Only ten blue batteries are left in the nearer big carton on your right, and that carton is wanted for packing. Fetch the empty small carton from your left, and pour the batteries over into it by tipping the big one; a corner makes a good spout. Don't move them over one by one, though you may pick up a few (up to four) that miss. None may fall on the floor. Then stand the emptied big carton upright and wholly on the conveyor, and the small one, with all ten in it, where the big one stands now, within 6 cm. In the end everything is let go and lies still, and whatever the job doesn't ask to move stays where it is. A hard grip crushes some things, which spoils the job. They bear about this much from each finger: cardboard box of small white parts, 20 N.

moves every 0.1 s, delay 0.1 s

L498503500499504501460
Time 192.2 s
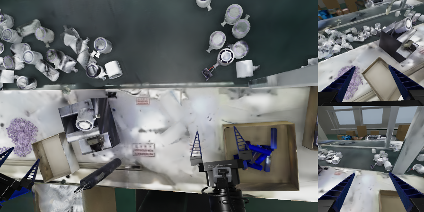C601 R509671225484527595599500517103e529624097 L349674198527559576593504464104e338578105

L497506501497508502460
L493510502495514504460
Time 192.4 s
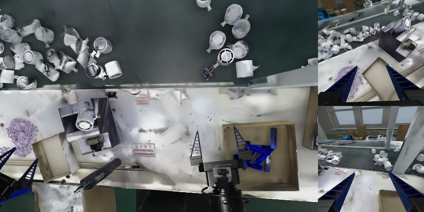C601 R509671225484527595599500517103e529624097 L348675198533562571589504455065e335577111

L492512502494518505464
L487515502493521507476
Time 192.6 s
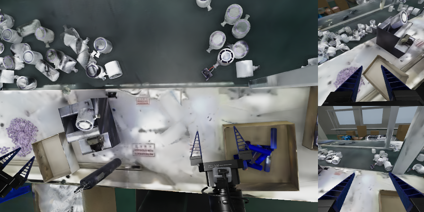C601 R509671225484527595599500517103e529624097 L347677199538565566584505446045e333576117

L487518502492524508490
L485518504492525508500
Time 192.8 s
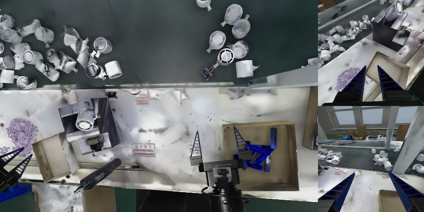C601 R509671225484527595599500517103e529624097 L345681198546571554573505431035e332576126

L486516505493525507500
L487514506494522507500
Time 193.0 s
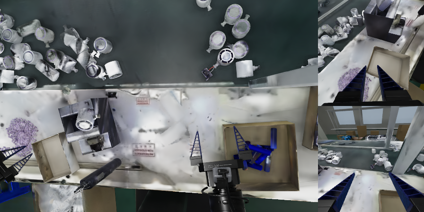C601 R509671225484527595599500517103e529624097 L342686199552577537554503416035e332581136

L488513506494519506500
L491509506495514504500
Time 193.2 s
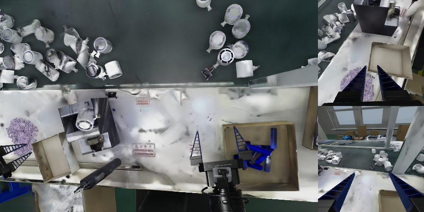C601 R509671225484527595599500517103e529624097 L341688199553580527544502410035e332584140

L493506505497510503500
L496503502499505502500
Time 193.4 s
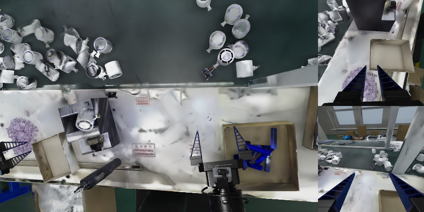C601 R509671225484527595599500517103e529624097 L339689200553582521537500407035e333587144

L498501501
hold
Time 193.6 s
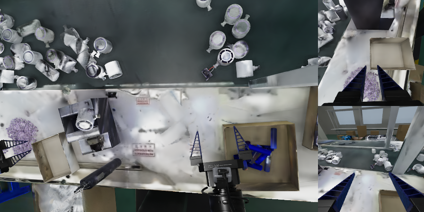C601 R509671225484527595599500517103e529624097 L339689200553582521536500407035e334588146

hold
L503509503
L507518507
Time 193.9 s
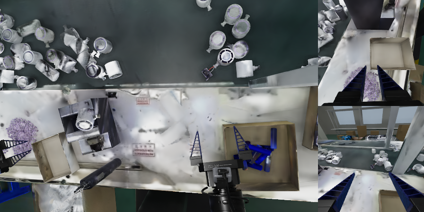C601 R509671225484527595599500517103e529624097 L339691200553582521536500407035e334590146

L513522508
L514523507
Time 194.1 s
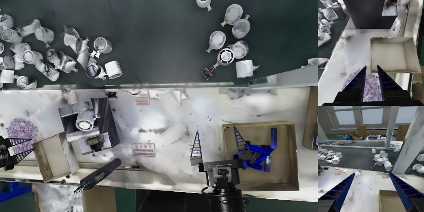C601 R509671225484527595599500517103e529624097 L342695202553582521536500407035e336593148

L515524506
L515523506
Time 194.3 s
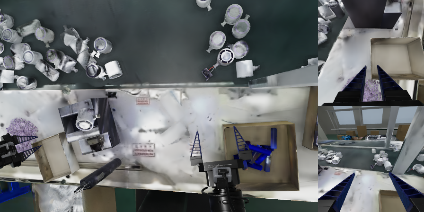C601 R509671225484527595599500517103e529624097 L345700203553582521536500407035e337597149

L511518505
L508513504
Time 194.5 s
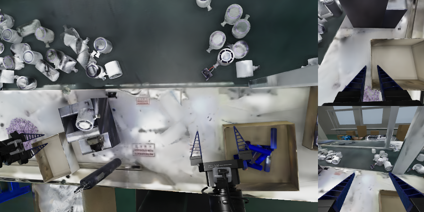C601 R509671225484527595599500517103e529624097 L349705205553582521536500407035e339600151

L502506502500499500471
L500502501500500500471
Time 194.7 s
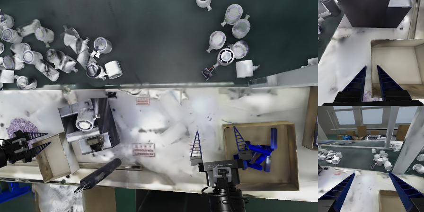C601 R509671225484527595599500517103e529624097 L349706205553582521536500407014e340601151

L499500500500500500485
hold
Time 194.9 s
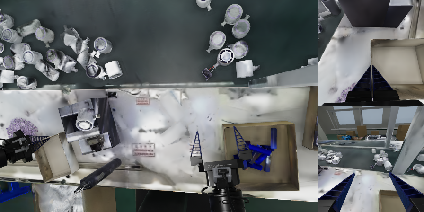C601 R509671225484527595599500517103e529624097 L349706205553582521536500407003e340601151

hold
hold
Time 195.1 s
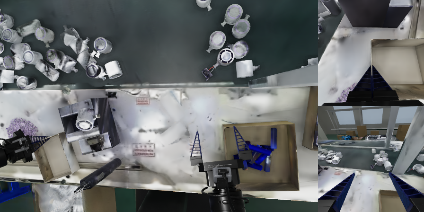C601 R509671225484527595599500517103e529624097 L349706205553582521536500407003e340601151

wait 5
L500490500
L500479500
L500467502
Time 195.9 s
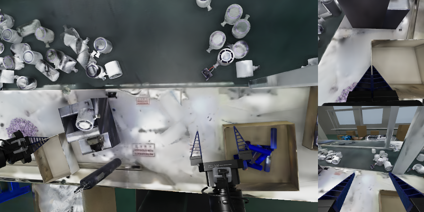C601 R509671225484527595599500517103e529624097 L349702205553582521537500407003e338597149

L501460501
L501464501
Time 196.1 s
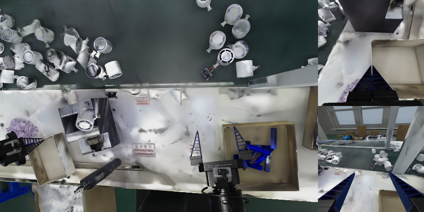C601 R509671225484527595599500517103e529624097 L348691205553582521537500407003e334588147

L502472500
L502485500
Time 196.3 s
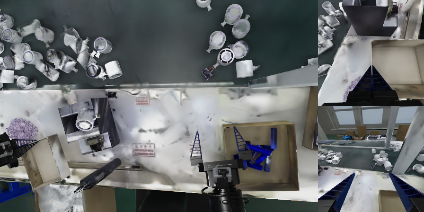C601 R509671225484527595599500517103e529624097 L349687205553582521537500407003e333585146

L500496501
hold
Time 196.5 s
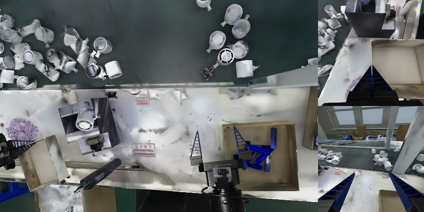C601 R509671225484527595599500517103e529624097 L349686205553582521536500407003e333583146

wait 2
L500489505
L500478510
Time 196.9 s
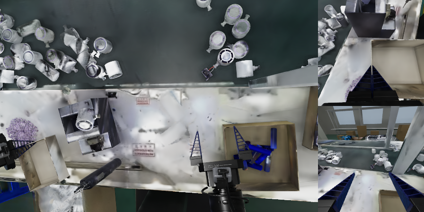C601 R509671225484527595599500517103e529624097 L349685205553582521537500407003e332582146

R509501493498500500460 L502461518
R517502486495501499460 L503450521
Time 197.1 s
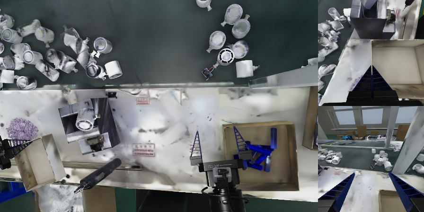C601 R510671224483528595598500517089e530622096 L349677208553582521537499407003e332577146

R530503476492501498460 L507444526
R537502469491501499460 L511445528
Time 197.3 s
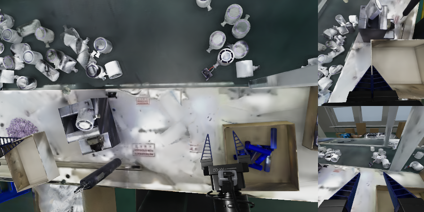C601 R515672220484533593599500516058e535618094 L350666213553582521537499407003e332571147

R543504465489502498472 L525454531
R544505464489502499488 L537463534501502500500
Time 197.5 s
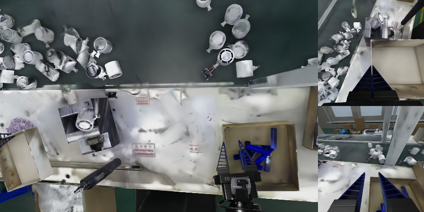C601 R525673213486541590599500515032e541611091 L353656220553582521538499407003e332567149

R544507463489501498500 L550477532501504500500
R544509463489501498500 L556488532501504500500
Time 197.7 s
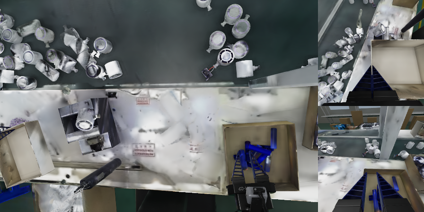C601 R534674205488548587599500514030e548602089 L363651227552583520536500407003e333568153

R544511464490501499500 L559494530501503499500
R545515463490501498500 L558494529501503499500
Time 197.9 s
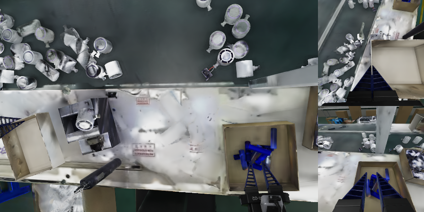C601 R543676198488554583599501513030e554594088 L375650233553583519535499406003e335572158

R545517462490501498500 L559495528501503500500
R545517462490502498500 L559496526501503500500
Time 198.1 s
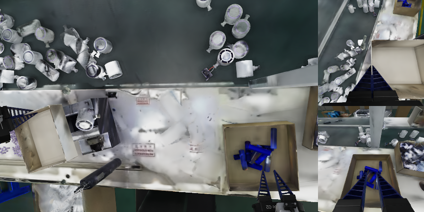C601 R552679191489560579599501513030e559586090 L386649239553583519534500406003e338576164

R544517464490502498500 L561497520
R541516466491501499500 L561499516
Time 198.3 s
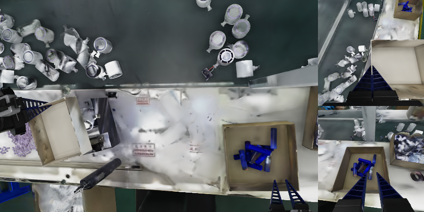C601 R561683184491565575599501511030e563580093 L399649244553583518533500405003e342579171

R532512473493500499500 L564500510
R524510478494501499500 L564501505500502500500
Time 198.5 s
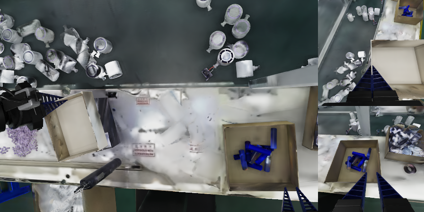C601 R568685178492569572599500511030e566576095 L412649247553582519533500406003e346581177

R512505488497501499500 L564504500
R504502495 L562506499
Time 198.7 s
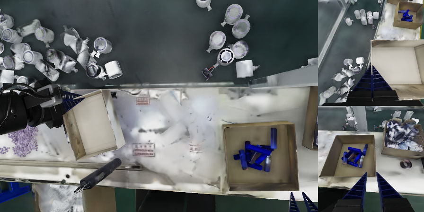C601 R571686175493571570599500510030e567575097 L425650248553583518532500405003e352584183

L558515497
L555522496
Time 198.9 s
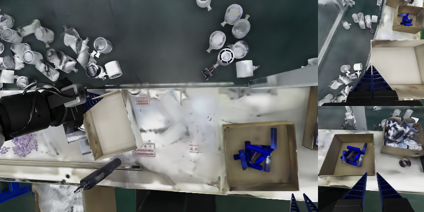C601 R571686175493571570599500510030e567575097 L437653248554582518531500405003e358587187

L547532494
L541537494
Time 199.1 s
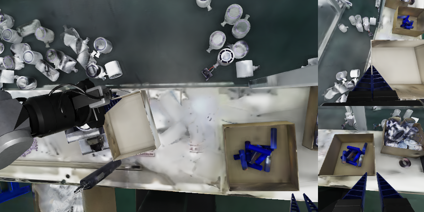C601 R571686175493571570599500510030e567575097 L448659247554582518531500405003e364591191

L532544493
L527547493
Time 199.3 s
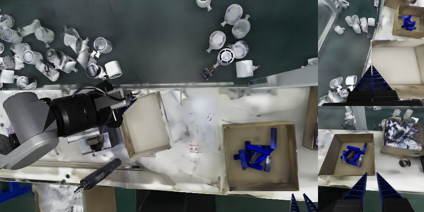C601 R571686175493571570599500510030e567575096 L456668246554582518530500405003e370596192

L524549493
L524549493
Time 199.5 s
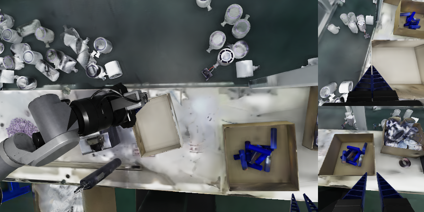C601 R571686175493571570599500510030e567575096 L461678244554582518531500405003e376602192

L520546494
L517543495
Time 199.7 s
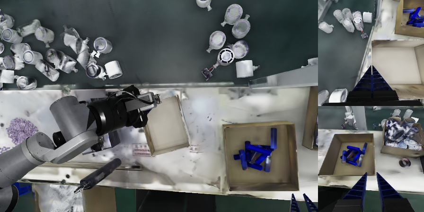C601 R571686175493571570599500510030e567575096 L466687243554582517530500405003e382607191

L511536497
L506530497
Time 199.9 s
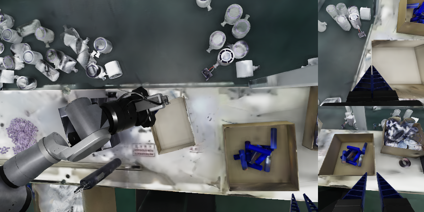C601 R571686175493571570599500510030e567575096 L469695242554582517530500405003e387610190

L503524500
L502522499
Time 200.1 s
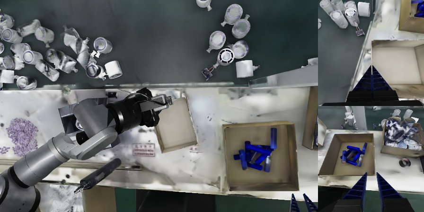C601 R571686175493571570599500510030e567575096 L470700242554582517530500405003e391613189

L501517500
L501513500
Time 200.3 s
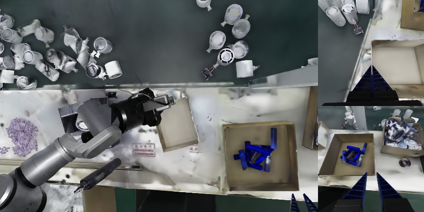C601 R571686175493571570599500510030e567575096 L470704242554583517530500405003e393614188

L501506501501500500528
L500502501500500499528
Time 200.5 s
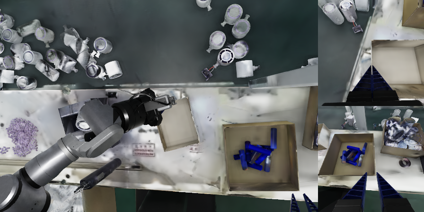C601 R571686175493571570599500510030e567575096 L471705242554582517531500405014e394615188

L500500500500500500516
hold
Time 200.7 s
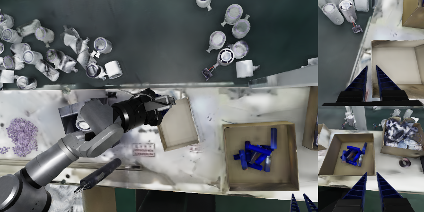C601 R571686175493571570599500510030e567575096 L471705242554582518531500405030e394615188

hold
hold
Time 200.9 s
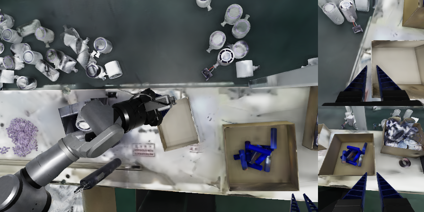C601 R571686175493571570599500510030e567575096 L471705242554582517531500405030e394615188

hold
hold
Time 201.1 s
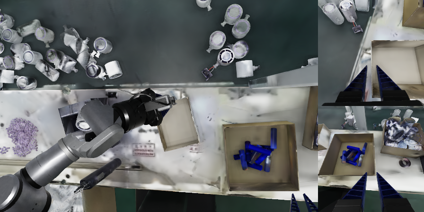C601 R571686175493571570599500510030e567576097 L471705242554582518531500405030e393615188

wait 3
R503507507 L495488499
R506514513500501500500 L490476497
R507517518 L486463496
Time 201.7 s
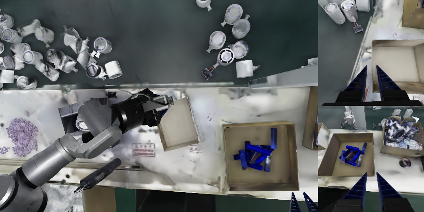C601 R573689178494571570600499510030e567578098 L468701242553583518532500405030e389613189

R506519519500501501500 L484455493
R503520520 L477449497
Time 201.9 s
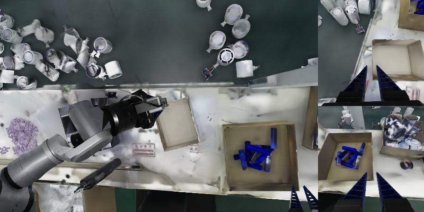C601 R574693181494571570600500509030e568582101 L464692240553583518531500405030e381609189

R501520521 L473448498
R499520521 L466448502
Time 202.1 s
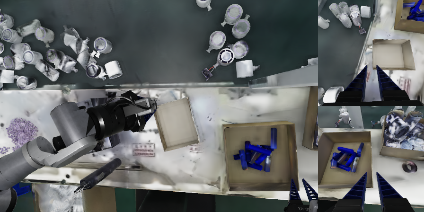C601 R574697186494571570600500509030e569587105 L457682240553583517531500405030e372604189

R499520520 L463448504
R499515515 L456453505
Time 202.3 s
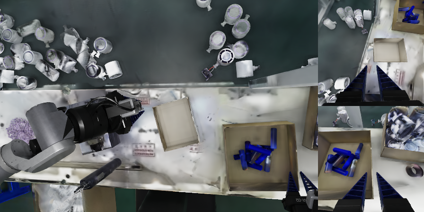C601 R573701190494571570600500509030e569591108 L449671240553583517531500405030e364598187

R500510511 L452458503
R500506506500501500470 L445469500
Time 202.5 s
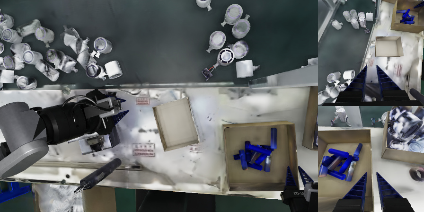C601 R573703192494571570600500509030e569594110 L438662241554583517530500405030e356592184

R500502502500501500470 L441476499
R500500501500500500484 L437486496
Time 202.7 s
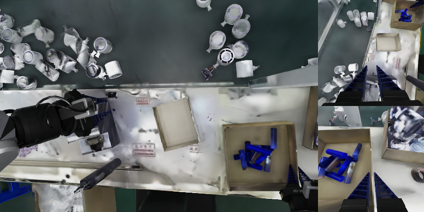C601 R573704192494571570600500508003e569595110 L426657240554583517530500405030e349587179

L437492496
L435495495
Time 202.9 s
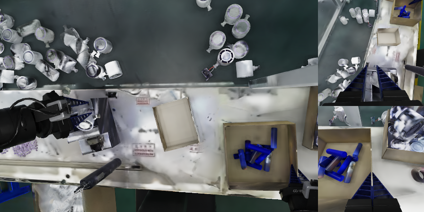C601 R573704192494571570600500508003e569595110 L413655239554582517529500404030e343583172

L434495496
R500490501 L439496497
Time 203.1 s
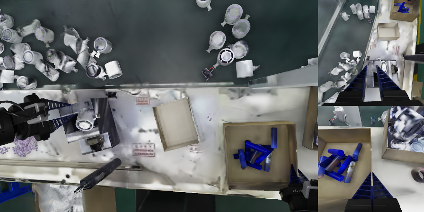C601 R573704192494571570600500508003e569594110 L399653237554582517529501404030e339580167

R500480501 L445496497
R499474502 L460497498
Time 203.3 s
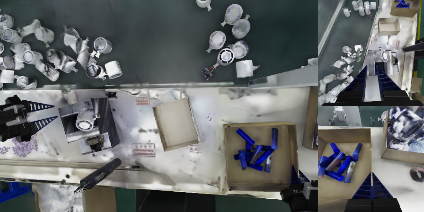C601 R574701191495572569600499508003e570591109 L388653236554582517529500404030e337578163

R497472504 L472498500
R498483503 L488499500
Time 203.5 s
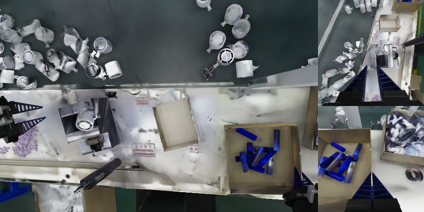C601 R574696192495572569600499508003e571588108 L382652236554582517530500405030e336577162

R498493503 L496500501
R498498502
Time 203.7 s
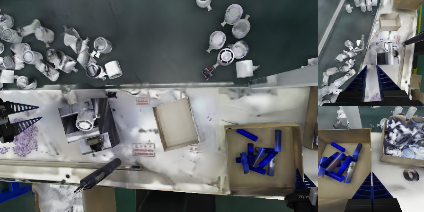C601 R574695192495572569600499508003e571586107 L381652236554583517530500405030e336577161

R498497503
R498497503
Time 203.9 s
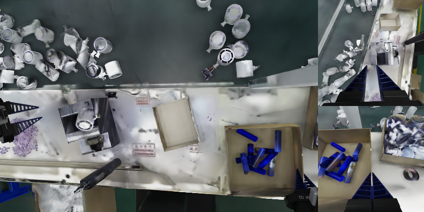C601 R574695192494572569600500508003e571586107 L381652236554583517530500405030e336577161

R498497503
R498498503
R499499502
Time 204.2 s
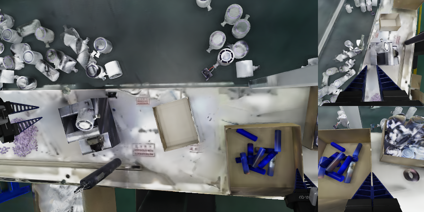C601 R573694192494571570600500508003e571586107 L381652236554583517530500405030e336577161

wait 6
R492494500497502502498
R485488500493504503498
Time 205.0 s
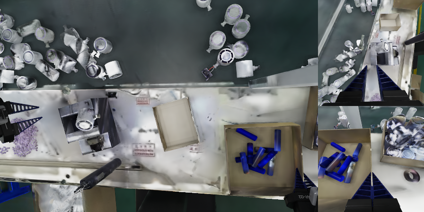C601 R573694192495573569600501507003e571585107 L381652236554583517530500405030e336577161

R473479501489505504498
R466474501485506506498
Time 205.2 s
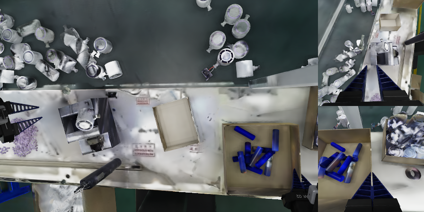C601 R568690192496578562600504501003e573580109 L381652236554583517530500405030e336577161

R459470503484506507498
R458470503484506507498
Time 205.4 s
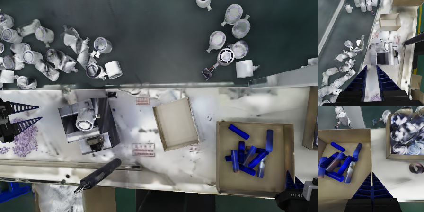C601 R560684192495585552599509495003e575575113 L381652236554583517530500405030e336577161

R452474505487505509498
R449478508490504510498
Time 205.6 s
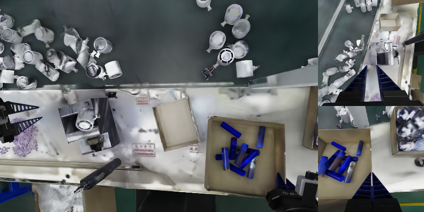C601 R550679193491590543598515488003e577571119 L381652236554583517530500405030e336577161

R447482510493504511498
R447486511494503512498
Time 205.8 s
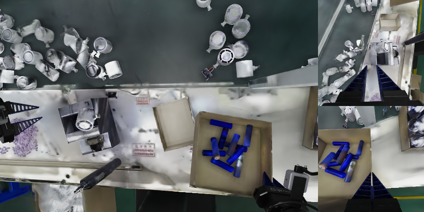C601 R539675194485591538596523483003e578572124 L381652236554583517530500405030e336577161

R447487511495503513498
R448487512495503512498
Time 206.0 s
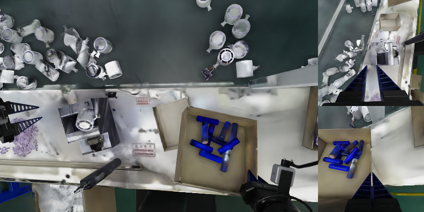C601 R528672196477591534593531479003e579575129 L381652236554583517530500405030e336577161

R446487511495503512498
R446487512495503513498
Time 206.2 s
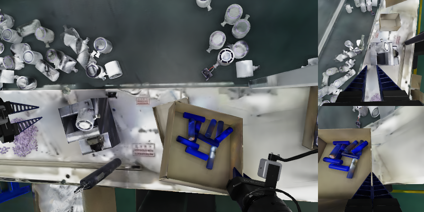C601 R517670198471590531589538474003e578581133 L381652236554583517530500405030e336577161

R445487511495503514498
R447488511495504513498
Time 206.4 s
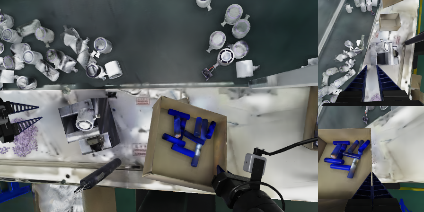C601 R505667200462588528584546470003e577588137 L381652236554583517530500405030e336577161

R450491505494505514498
R453494500494505516498
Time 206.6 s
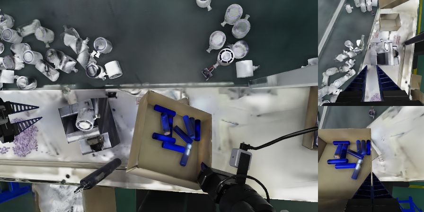C601 R494664201454585526577553464003e574595140 L381652236554583517530500405030e336577161

R460498496493506515498
R464498494493506515498
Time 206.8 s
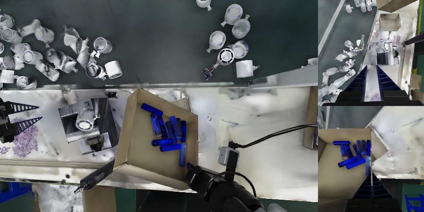C601 R486664200446581523569559458003e572601140 L381652236554583517530500405030e336577161

R466499493494506515498
R466500492494506515498
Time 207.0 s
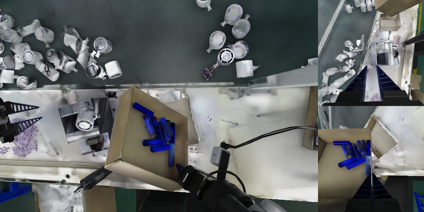C601 R479663199438575523560564452003e569605139 L381652236554583517530500405030e336577161

R470502491493506515498
R475503492494506514498
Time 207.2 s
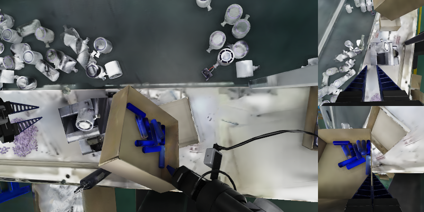C601 R472663197431569522550568446003e567609137 L381652236554583517530500405030e336577161

R483505493495506512498
R486505493495506512498
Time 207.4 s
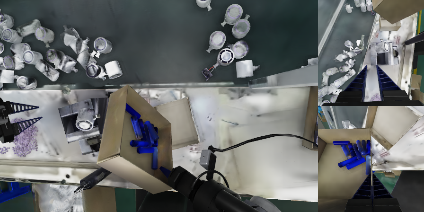C601 R468663196426563523541570442003e565612133 L381652236554583517530500405030e336577161

R490507493495506511498
R491507493496506510498
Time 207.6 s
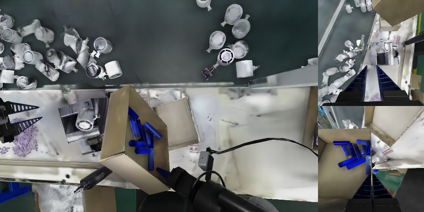C601 R466665195422557524533571438003e563613130 L381652236554583517530500405030e336577161

R493506494496505510498
R495505495496504510498
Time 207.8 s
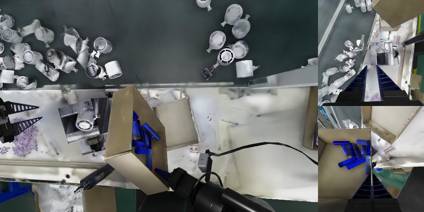C601 R464665193419552525525571434003e561615126 L381652236554583517530500405030e336577161

R500504498497503508498
R504502499497501507498
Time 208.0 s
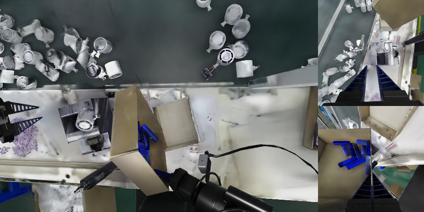C601 R464666193416548526519571432003e560616124 L381652236554583517530500405030e336577161

R505501500498500507498
R505501501498500507498
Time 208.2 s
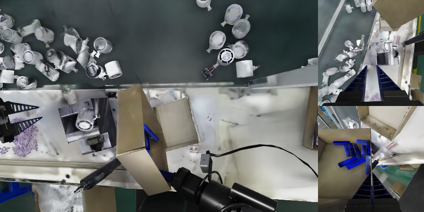C601 R466666193414544526515571431003e559617124 L381652236554583517530500405030e336577161

R505500501498500506498
R506500500498500506498
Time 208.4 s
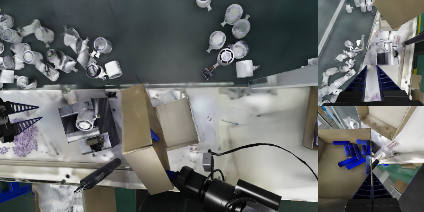C601 R467666194412540525512570430003e558618123 L381652236554583517530500405030e336577161

R505500500498500507498
R505500500498499507498
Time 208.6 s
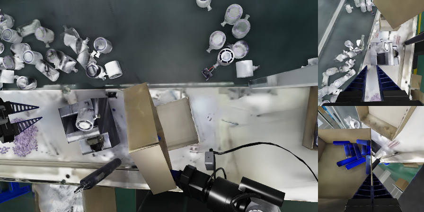C601 R468666194410536525508570429003e557619123 L381652236554583517530500405030e336577161

R505500500498499507498
R505500500498500507498
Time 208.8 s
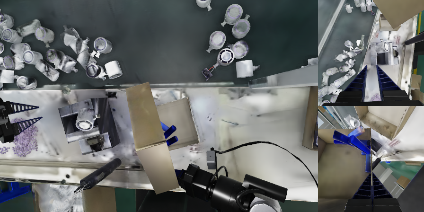C601 R469666195408532524505569428003e555620123 L381652236554583517530500405030e336577161

R505500500498500507498
R506500500498499506498
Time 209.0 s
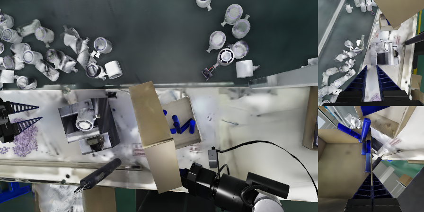C601 R471666195407528524501568427003e554621124 L381652236554583517530500405030e336577161

R507500500498499506498
R507500500498499507498
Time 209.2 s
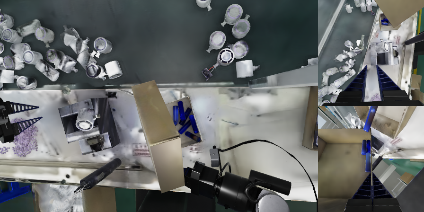C601 R472665196406524524499567426003e553622125 L381652236554583517530500405030e336577161

R507501500498499507498
R507501501498500507498
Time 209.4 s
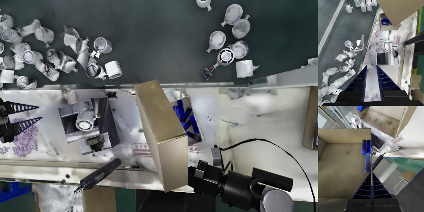C601 R474665196405520523495566425003e552624126 L381652236554583517530500405030e336577161

R508500501498500507498
R508500500498499507498
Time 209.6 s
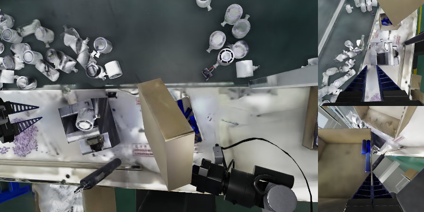C601 R476665197404515523492564424003e551625128 L381652236554583517530500405030e336577161

R510499501498499508498
R512497501497499510498
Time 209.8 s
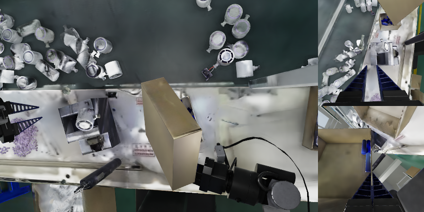C601 R478665197403510523489562423003e550626130 L381652236554583517530500405030e336577161

R514496502497500510498
R515495503497500510498
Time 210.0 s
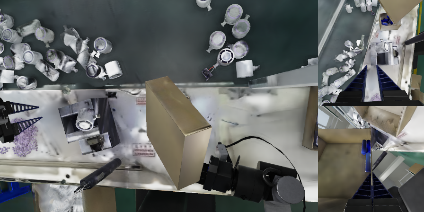C601 R481664198403504523484559421003e549627133 L381652236554583517530500405030e336577161

R512496502497499509498
R509497501498499508498
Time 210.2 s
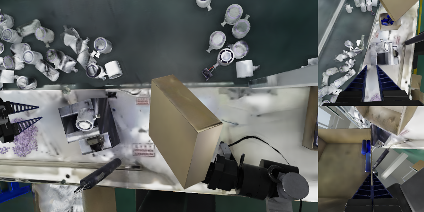C601 R484663199403498522480556420003e548627136 L381652236554583517530500405030e336577161

R504498499499500505498
R501500498
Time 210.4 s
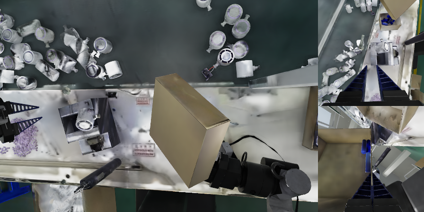C601 R485663200403495523478555419003e547628138 L381652236554583517530500405030e336577161

R499499497
R499500496
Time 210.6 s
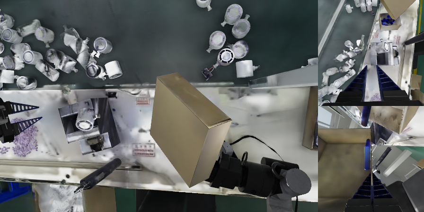C601 R485663200403495523478555419003e547628138 L381652236554583517530500405030e336577161

R499500496
R499500496
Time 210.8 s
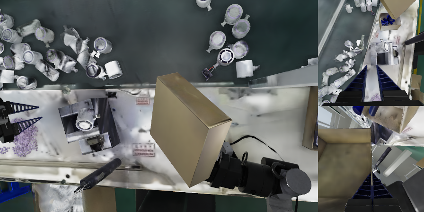C601 R485662200403494523478555419003e547628138 L381652236554583517530500405030e336577161

R499500497
hold
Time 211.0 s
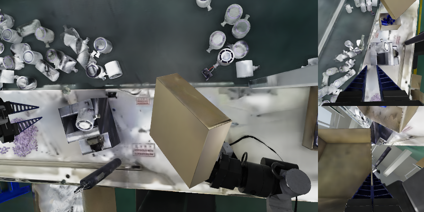C601 R485662200403494523478555419003e547628138 L381652236554583517530500405030e336577161

hold
hold
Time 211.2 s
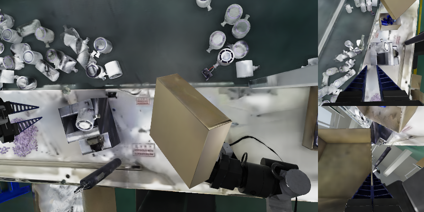C601 R485662199403494523478554419003e547628138 L381652236554583517530500405030e336577161

hold
hold
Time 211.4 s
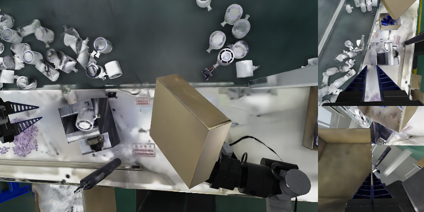C601 R485662199403494523478555419003e547628138 L381652236554583517530500405030e336577161

hold
hold
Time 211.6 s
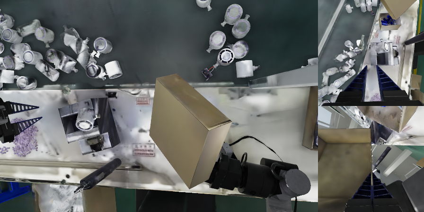C601 R485662199403494523478555419003e547628138 L381652236554583517530500405030e336577161

R501500501502499496498
R502499502503498491498
R503496505505497486498
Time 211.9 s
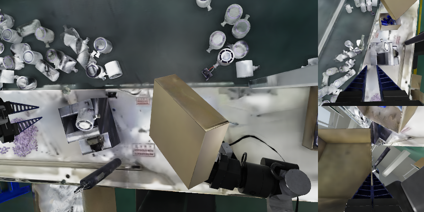C601 R485663199402500521483557420003e549627137 L381652236554583517530500405030e336577161

R503494507506496482498
R498489521509494478498
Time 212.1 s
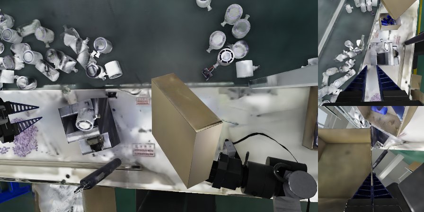C601 R485662201402512518493562422003e553623136 L381652236554583517530500405030e336577161

R492486533511492476498
R487482541513491475498
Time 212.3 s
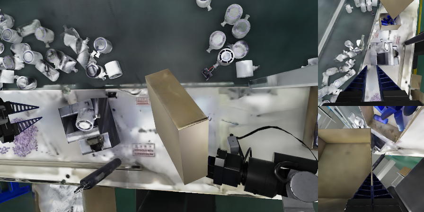C601 R484660207405528514509568427003e558619141 L381652236554582517530500405030e336577161

R487482543513491474498
R488487544513492474498
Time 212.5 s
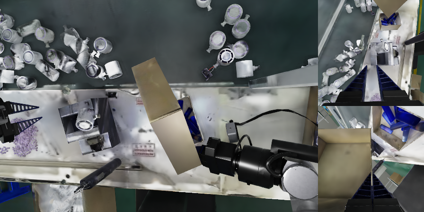C601 R482657216412545512527570434003e561614150 L381652236554582517530500405030e336577161

R488493545514493475498
R490503544514495475498
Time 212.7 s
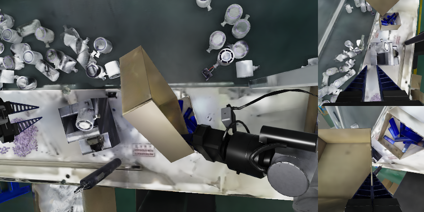C601 R479657225421560513544569443003e561610160 L381652236554582517530500405030e336577161

R492510545515497475498
R493513544515497475498
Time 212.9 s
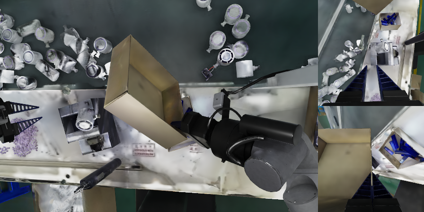C601 R478660235434573519558565452003e558607169 L381652236554582517530500405030e336577161

R491513544515497475498
R492514544515497475498
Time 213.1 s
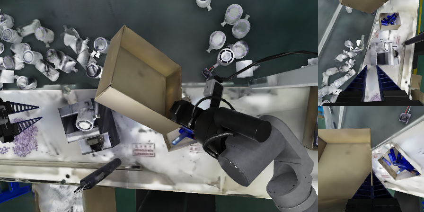C601 R477663244449581527571558460003e553605176 L381652236554582517530500405030e336577161

R494516543515497476498
R500521542515496476498
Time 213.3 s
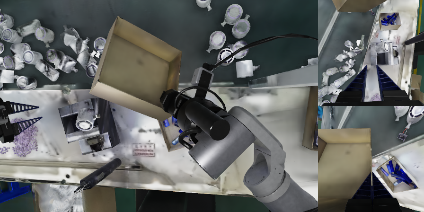C601 R475667253463586536582548469003e547605183 L381652236554582517530500405030e336577161

R506526539516494476498
R514532536516493477498
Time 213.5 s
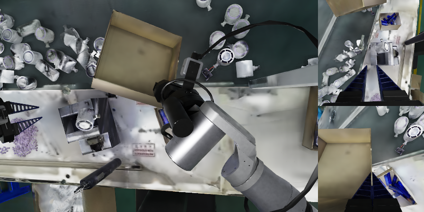C601 R476672262477586545591536478003e540605187 L381652236554582517530500405030e336577161

R519537533516492479498
R522539530515492480498
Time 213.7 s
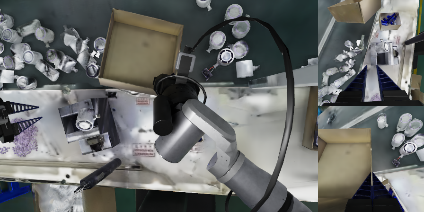C601 R480679269487582555596523488003e535608188 L381652236554582517530500405030e336577161

R522539527515491480498
R518537522511493484498
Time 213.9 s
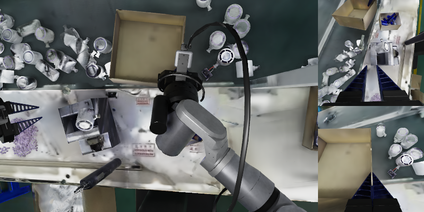C601 R484687276495576565599510497003e531611188 L381652236554582517530500405030e336577161

R515537516508496488498
R510533511505498494498
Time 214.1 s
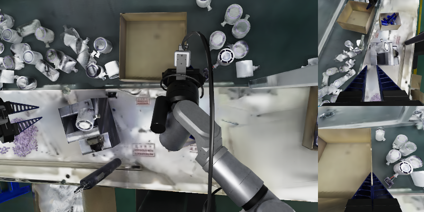C601 R486694280498572570600501501003e526614187 L381652236554582517530500405030e336577161

R506533504
R505524504
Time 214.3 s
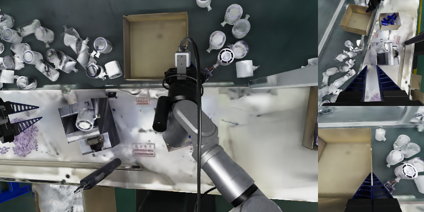C601 R487701280499571570600500502003e521616186 L381652236554582517530500405030e336577161

R504518503
R503508503
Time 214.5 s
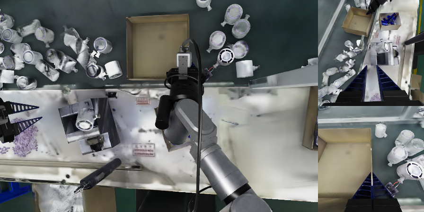C601 R487705281499571570600500502003e518617186 L381652236554582517530500405030e336577161

R503502502
R501499502
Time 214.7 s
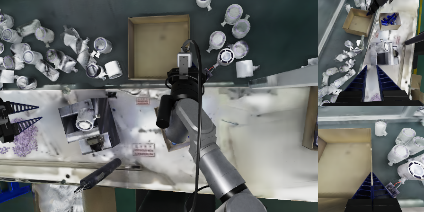C601 R488706281499572570600500501003e517617186 L381652236554582517530500405030e336577161

R500498502
R500498502
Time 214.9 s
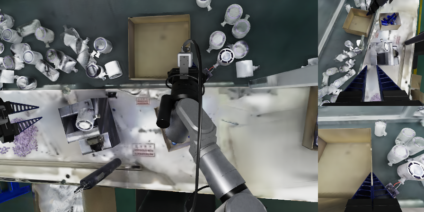C601 R488706281499571570600500501003e517617186 L381652236554582517530500405030e336577161

R500499502
hold
hold
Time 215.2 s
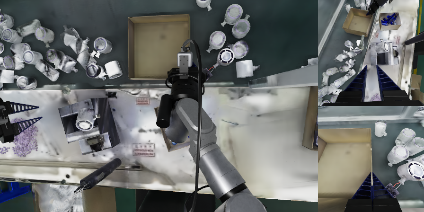C601 R488706281499571570600500501003e517617186 L381652236554582517530500405030e336577161

hold
R500502501
R501506501
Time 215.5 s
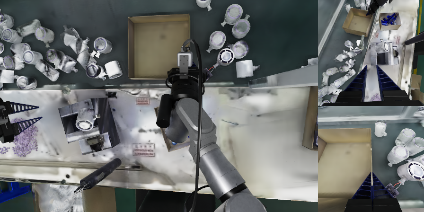C601 R487706281499571570600500501003e516617186 L381652236554582517530500405030e336577161

R501505500
R502505500
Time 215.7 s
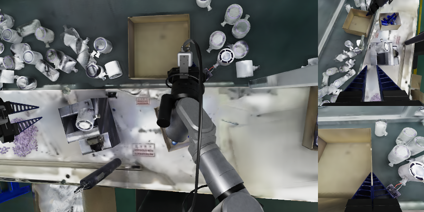C601 R488707281499571570600500501003e515617186 L381652236554582517530500405030e336577161

R501507500
R501506500
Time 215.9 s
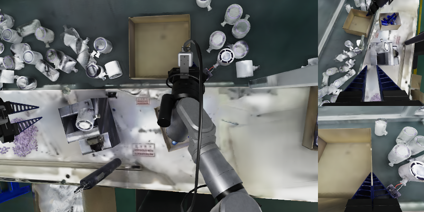C601 R487708282499571570600500502003e514617186 L381652236554582517530500405030e336577161

R500500500
R500500500
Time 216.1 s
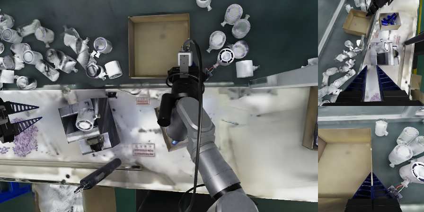C601 R487708282499571570600500501003e513617186 L381652236554582517530500405030e336577161

hold
hold
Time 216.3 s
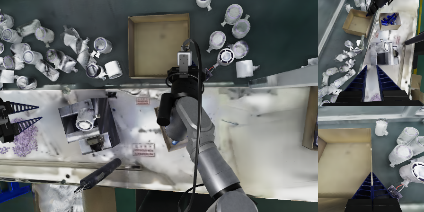C601 R487708282499571570600500501003e512617187 L381652236554582517530500405030e336577161

hold
hold
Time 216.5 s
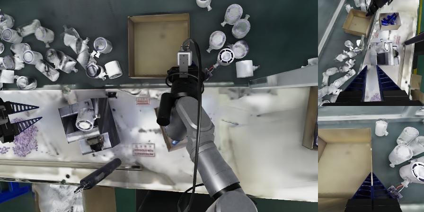C601 R487708282499571570600500501003e512617187 L381652236554582517530500405030e336577161

R501501499500500500524
R501501499500500500524
R501501500500500500516
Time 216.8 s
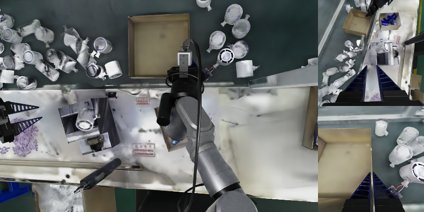C601 R487708282499571570600500501024e512617186 L381652236554582517530500405030e336577161

hold
hold
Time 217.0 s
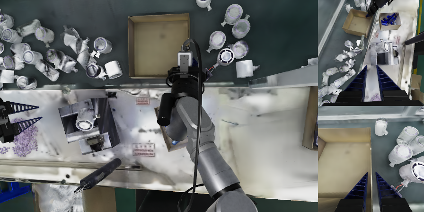C601 R488709282499571570600500501025e512617186 L381652236554582517530500405030e336577161

hold
hold
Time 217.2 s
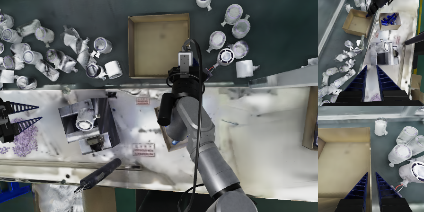C601 R488708282499571570600500501025e514617186 L381652236554582517530500405030e336577161

R499489495
R499479489
R499470484
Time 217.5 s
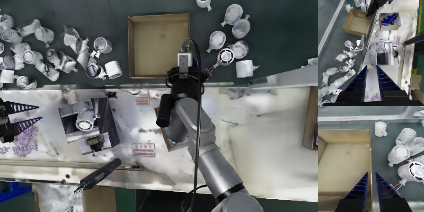C601 R488704280500571570600499501025e519617185 L381652236554582517530500405030e336577161

R496465481
R496464474499498501500
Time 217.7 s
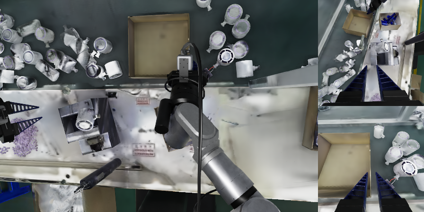C601 R488697276500571570600499501025e527617184 L381652236554582517530500405030e336577161

R496466468497497501500
R496475458492494499500
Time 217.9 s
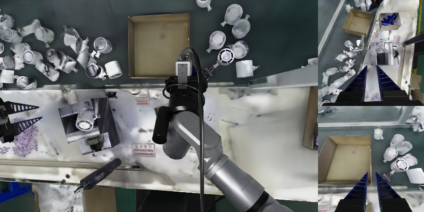C601 R488690270499573568600499503025e534615182 L381652236554582517530500405030e336577161

R494482451488491499500
R495487447487490499500
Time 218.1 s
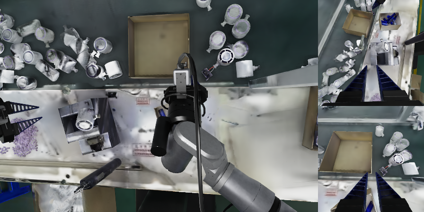C601 R487686259495579561600499509025e540613181 L381652236554582517530500405030e336577161

R496488446487490498500
R495490444486490498500
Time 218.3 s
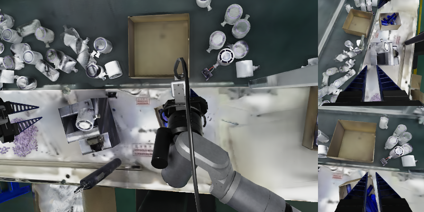C601 R486684247492585552599498517025e545611180 L381652236554582517530500405030e336577161

R496489446486491498500
R497490451488492498500
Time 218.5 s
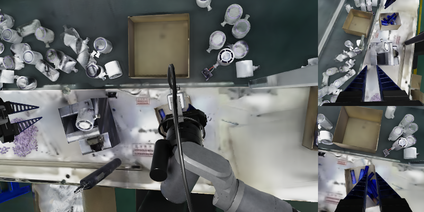C601 R485682235491590542597499524025e547609179 L381652236554582517530500405030e336577161

R497491456489492498500
R499494467492494499500
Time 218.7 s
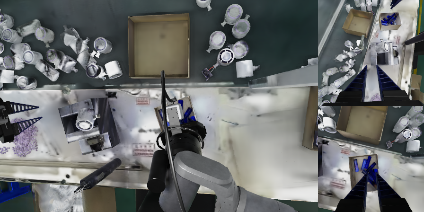C601 R485680226490594533596500529025e549608179 L381652236554582517530500405030e336577161

R500495480495496499500
R501499490497498499500
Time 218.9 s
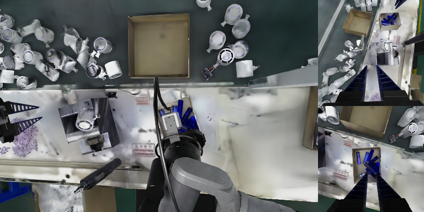C601 R485679221489595529595500532025e550608178 L381652236554582517530500405030e336577161

R500499498
hold
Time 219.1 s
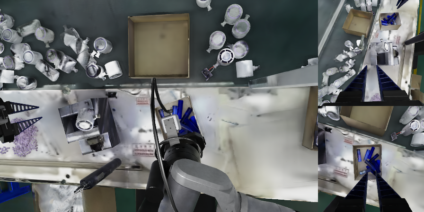C601 R485679221489595529594500533025e550608178 L381652236554582517530500405030e336577161

hold
R492505496
R482510491
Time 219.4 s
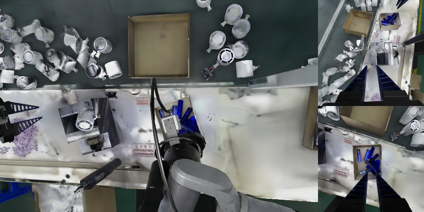C601 R483679220490595529594500533025e548609179 L381652236554582517530500405030e336577161

R473516485
R469519483
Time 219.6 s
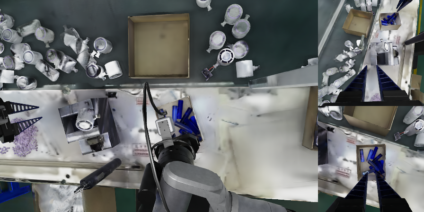C601 R478682218489595530594500533025e544612179 L381652236554582517530500405030e336577161

R468521483
R470522484
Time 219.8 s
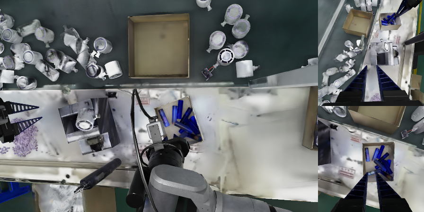C601 R470686214489595530594501533025e538616179 L381652236554582517530500405030e336577161

R481527493
R492530502
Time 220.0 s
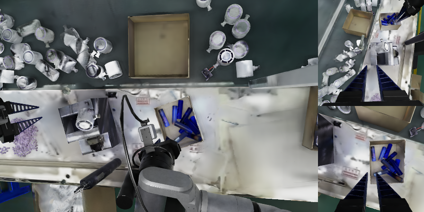C601 R465691213489595529594501533025e534619178 L381652236554582517530500405030e336577161

R499531507
R499530507
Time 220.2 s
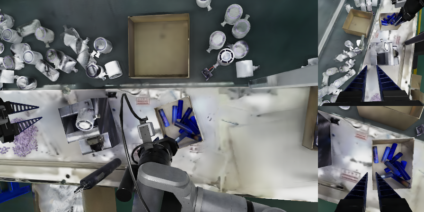C601 R464697214489595529594501533025e532621178 L381652236554582517530500405030e336577161

R500524505
R501518503
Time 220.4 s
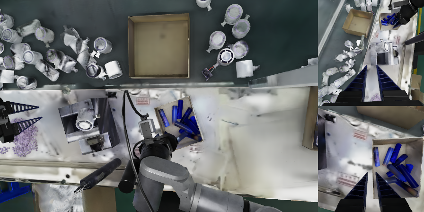C601 R464702216489595529594501533025e530622177 L381652236554582517530500405030e336577161

R502510502500501499480
R505504501500501499480
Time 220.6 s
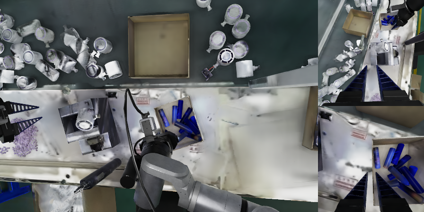C601 R464704216490595529594500533014e529622177 L381652236554582517530500405030e336577161

R503501500499501500491
R502501499
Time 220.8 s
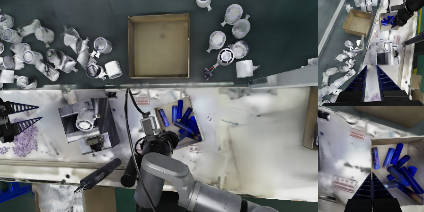C601 R465704217490595529595500532003e529622177 L381652236554582517530500405030e336577161

R502501499
R502501499
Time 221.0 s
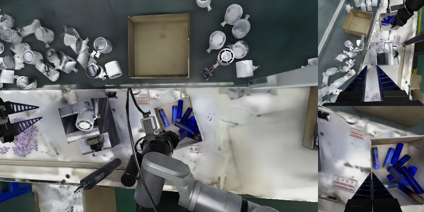C601 R465704217490595529595500532003e529622177 L381652236554582517530500405030e336577161

R502492499
R502482499
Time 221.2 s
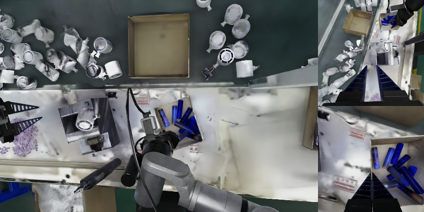C601 R465703216490595528595500532003e530622177 L381652236554582517530500405030e336577161

R500475501
R498473504
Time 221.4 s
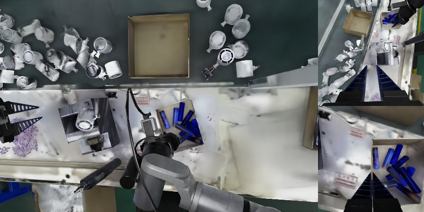C601 R465699215490596528595500532004e531621177 L381652236554582517530500405030e336577161

R499483504
R499493503
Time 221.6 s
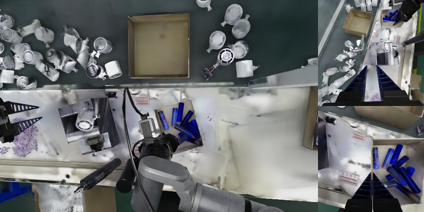C601 R465695216490595528595501532004e531621178 L381652236554582517530500405030e336577161

R501498502
R500499502
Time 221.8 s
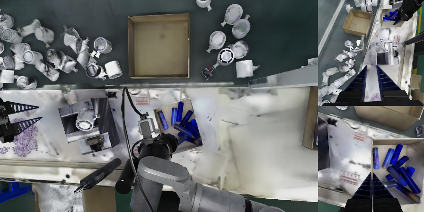C601 R465695216490595528595500532004e531620178 L381652236554582517530500405030e336577161

R500499502
R500499502
R500499502
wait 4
R510499496
R521499492
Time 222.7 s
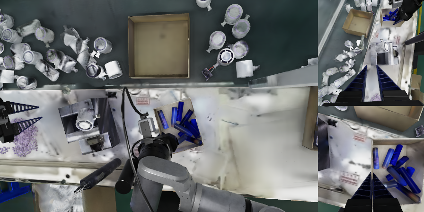C601 R466694216490595529595501532004e533620177 L381652236554582517530500405030e336577161

R534501486
R539500482
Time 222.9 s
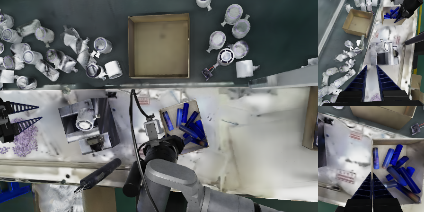C601 R473694214490595529595500532004e539619175 L381652236554582517530500405030e336577161

R545500480
R545500480
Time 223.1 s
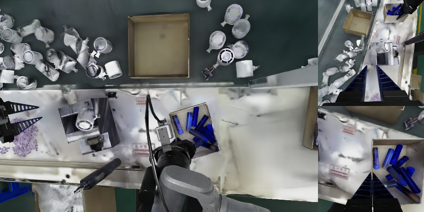C601 R483694210490595529595500532004e548617170 L381652236554582517530500405030e336577161

R546500480
R545500479
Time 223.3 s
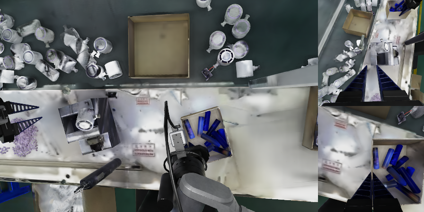C601 R493694207490595529595500532004e556613164 L381652236554582517530500405030e336577161

R546500478
R546500478
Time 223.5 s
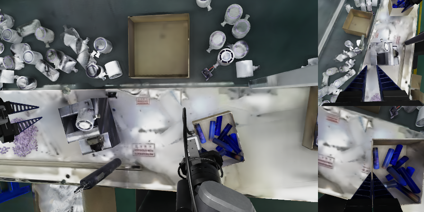C601 R502694203490595529595500532004e564607158 L381652236554582517530500405030e336577161

R547500479
R547500479
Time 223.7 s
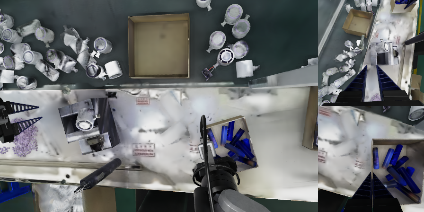C601 R512694199490595529595501532004e570600153 L381652236554582517530500405030e336577161

R544504480
R539507481
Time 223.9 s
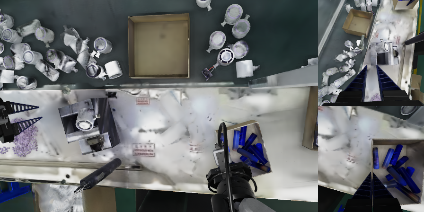C601 R521694196490595529595501532004e574593148 L381652236554582517530500405030e336577161

R530513486
R524518490
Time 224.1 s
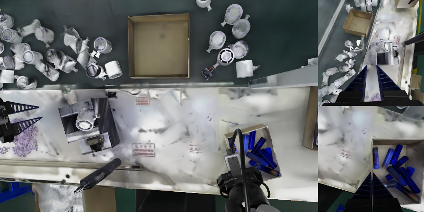C601 R528696193490595529595501532004e576589145 L381652236554582517530500405030e336577161

R513518493
R510516494
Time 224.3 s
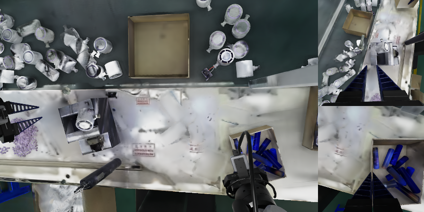C601 R531700192490595529595500532004e576589144 L381652236554582517530500405030e336577161

R503512497
R502511497
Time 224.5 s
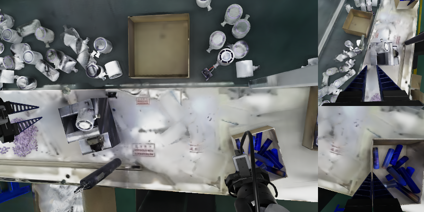C601 R532702192490595529595500532004e576590143 L381652236554582517530500405030e336577161

R501507497
R501503497
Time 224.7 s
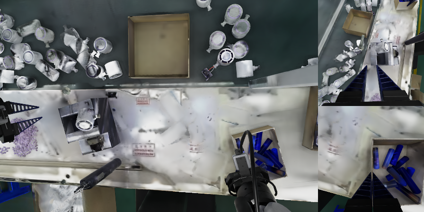C601 R531703192490595529595500532004e575591143 L381652236554582517530500405030e336577161

R501502497
R501502497
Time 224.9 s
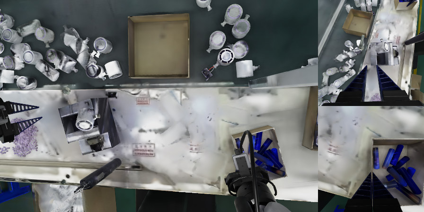C601 R531703192490595529595500532003e575591143 L381652236554582517530500405030e336577161

R501502497
R501502497
R501501497
R501501498
hold
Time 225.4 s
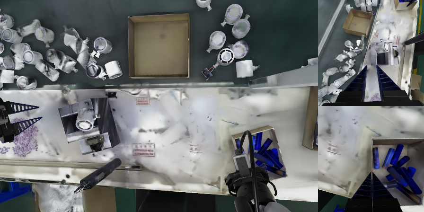C601 R532704192490595529595500532003e575592143 L381652236554582517530500405030e336577161

hold
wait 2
R500500500500500500519
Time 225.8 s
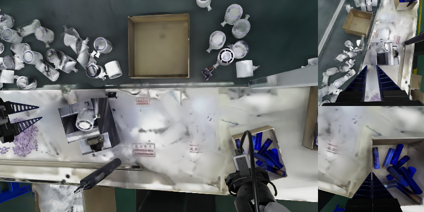C601 R532704192490595529595500532003e575592143 L381652236554582517530500405030e336577161

R500500500500500500519
R500500500500499500510
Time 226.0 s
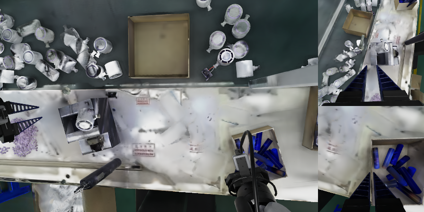C601 R532704192490595529595500532021e575592143 L381652236554582517530500405030e336577161

hold
hold
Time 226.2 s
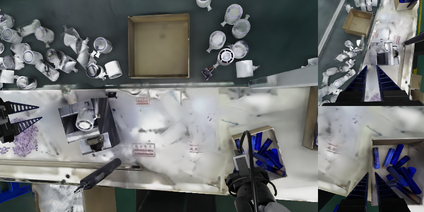C601 R532704192490595528595500533021e575592143 L381652236554582517530500405030e336577161

hold
R501490497
R502480494
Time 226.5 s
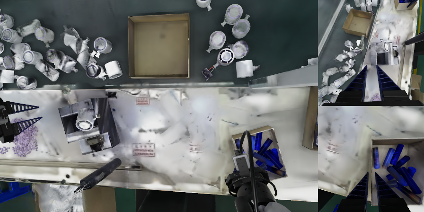C601 R532702191490595529595500533021e576590143 L381652236554582517530500405030e336577161

R501469492
R500462491
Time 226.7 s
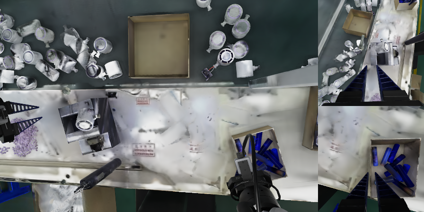C601 R533696190490595529595500532021e577584143 L381652236554582517530500405030e336577161

R499458492
R498457493
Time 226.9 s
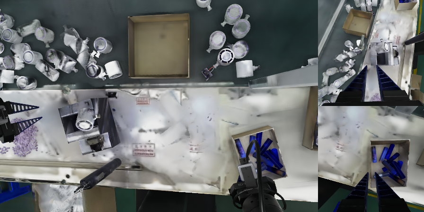C601 R534687188490595528595500532021e579575143 L381652236554582517530500405030e336577161

R497467495
R497478497
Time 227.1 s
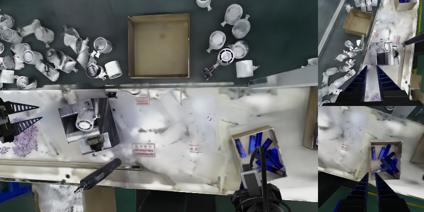C601 R534680187490595529595500532021e579567143 L381652236554582517530500405030e336577161

R498490498
R499497499
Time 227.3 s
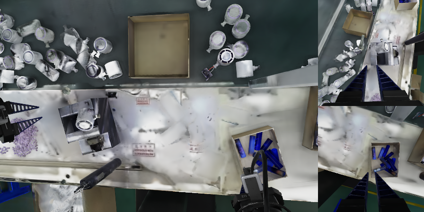C601 R533678187490595529595500533021e579564144 L381652236554582517530500405030e336577161

R498499498
R498499499
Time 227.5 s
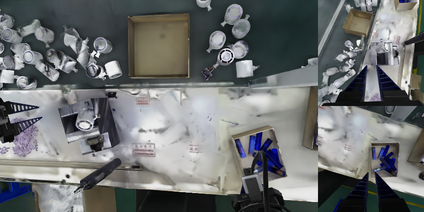C601 R533677187490595529595500533021e579563144 L381652236554582517530500405030e336577161

hold
hold
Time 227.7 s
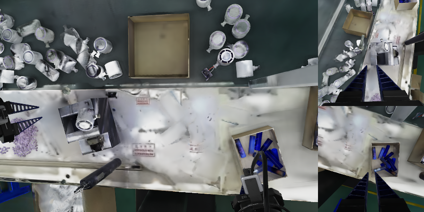C601 R533677187490595529595500533021e579563144 L381652236554582517530500405030e336577161

hold
hold
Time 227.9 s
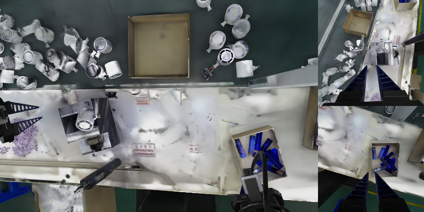C601 R533677187490595529595500533021e579563144 L381652236554582517530500405030e336577161

hold
hold
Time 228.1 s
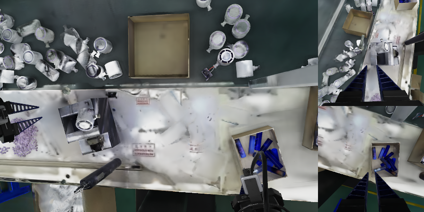C601 R533677187490595529595500533021e579563144 L381652236554582517530500405030e336577161

hold
hold
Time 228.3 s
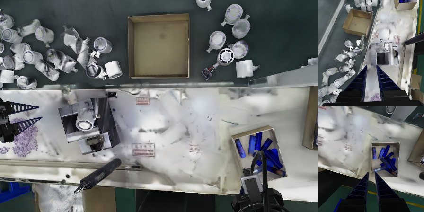C601 R533677187490595529595500533021e579563144 L381652236554582517530500405030e336577161

hold
hold
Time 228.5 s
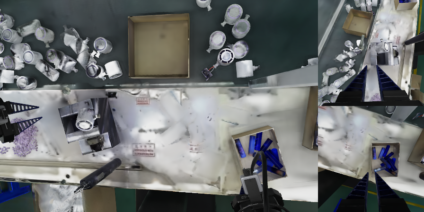C601 R533677187490595529595500533021e579563144 L381652236554582517530500405030e336577161

hold
hold
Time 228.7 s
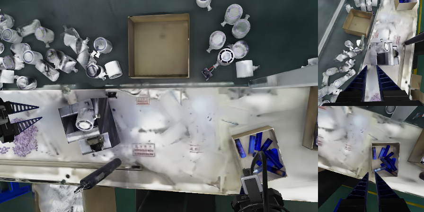C601 R533677187490595529594500533021e579563144 L381652236554582517530500405030e336577161

done
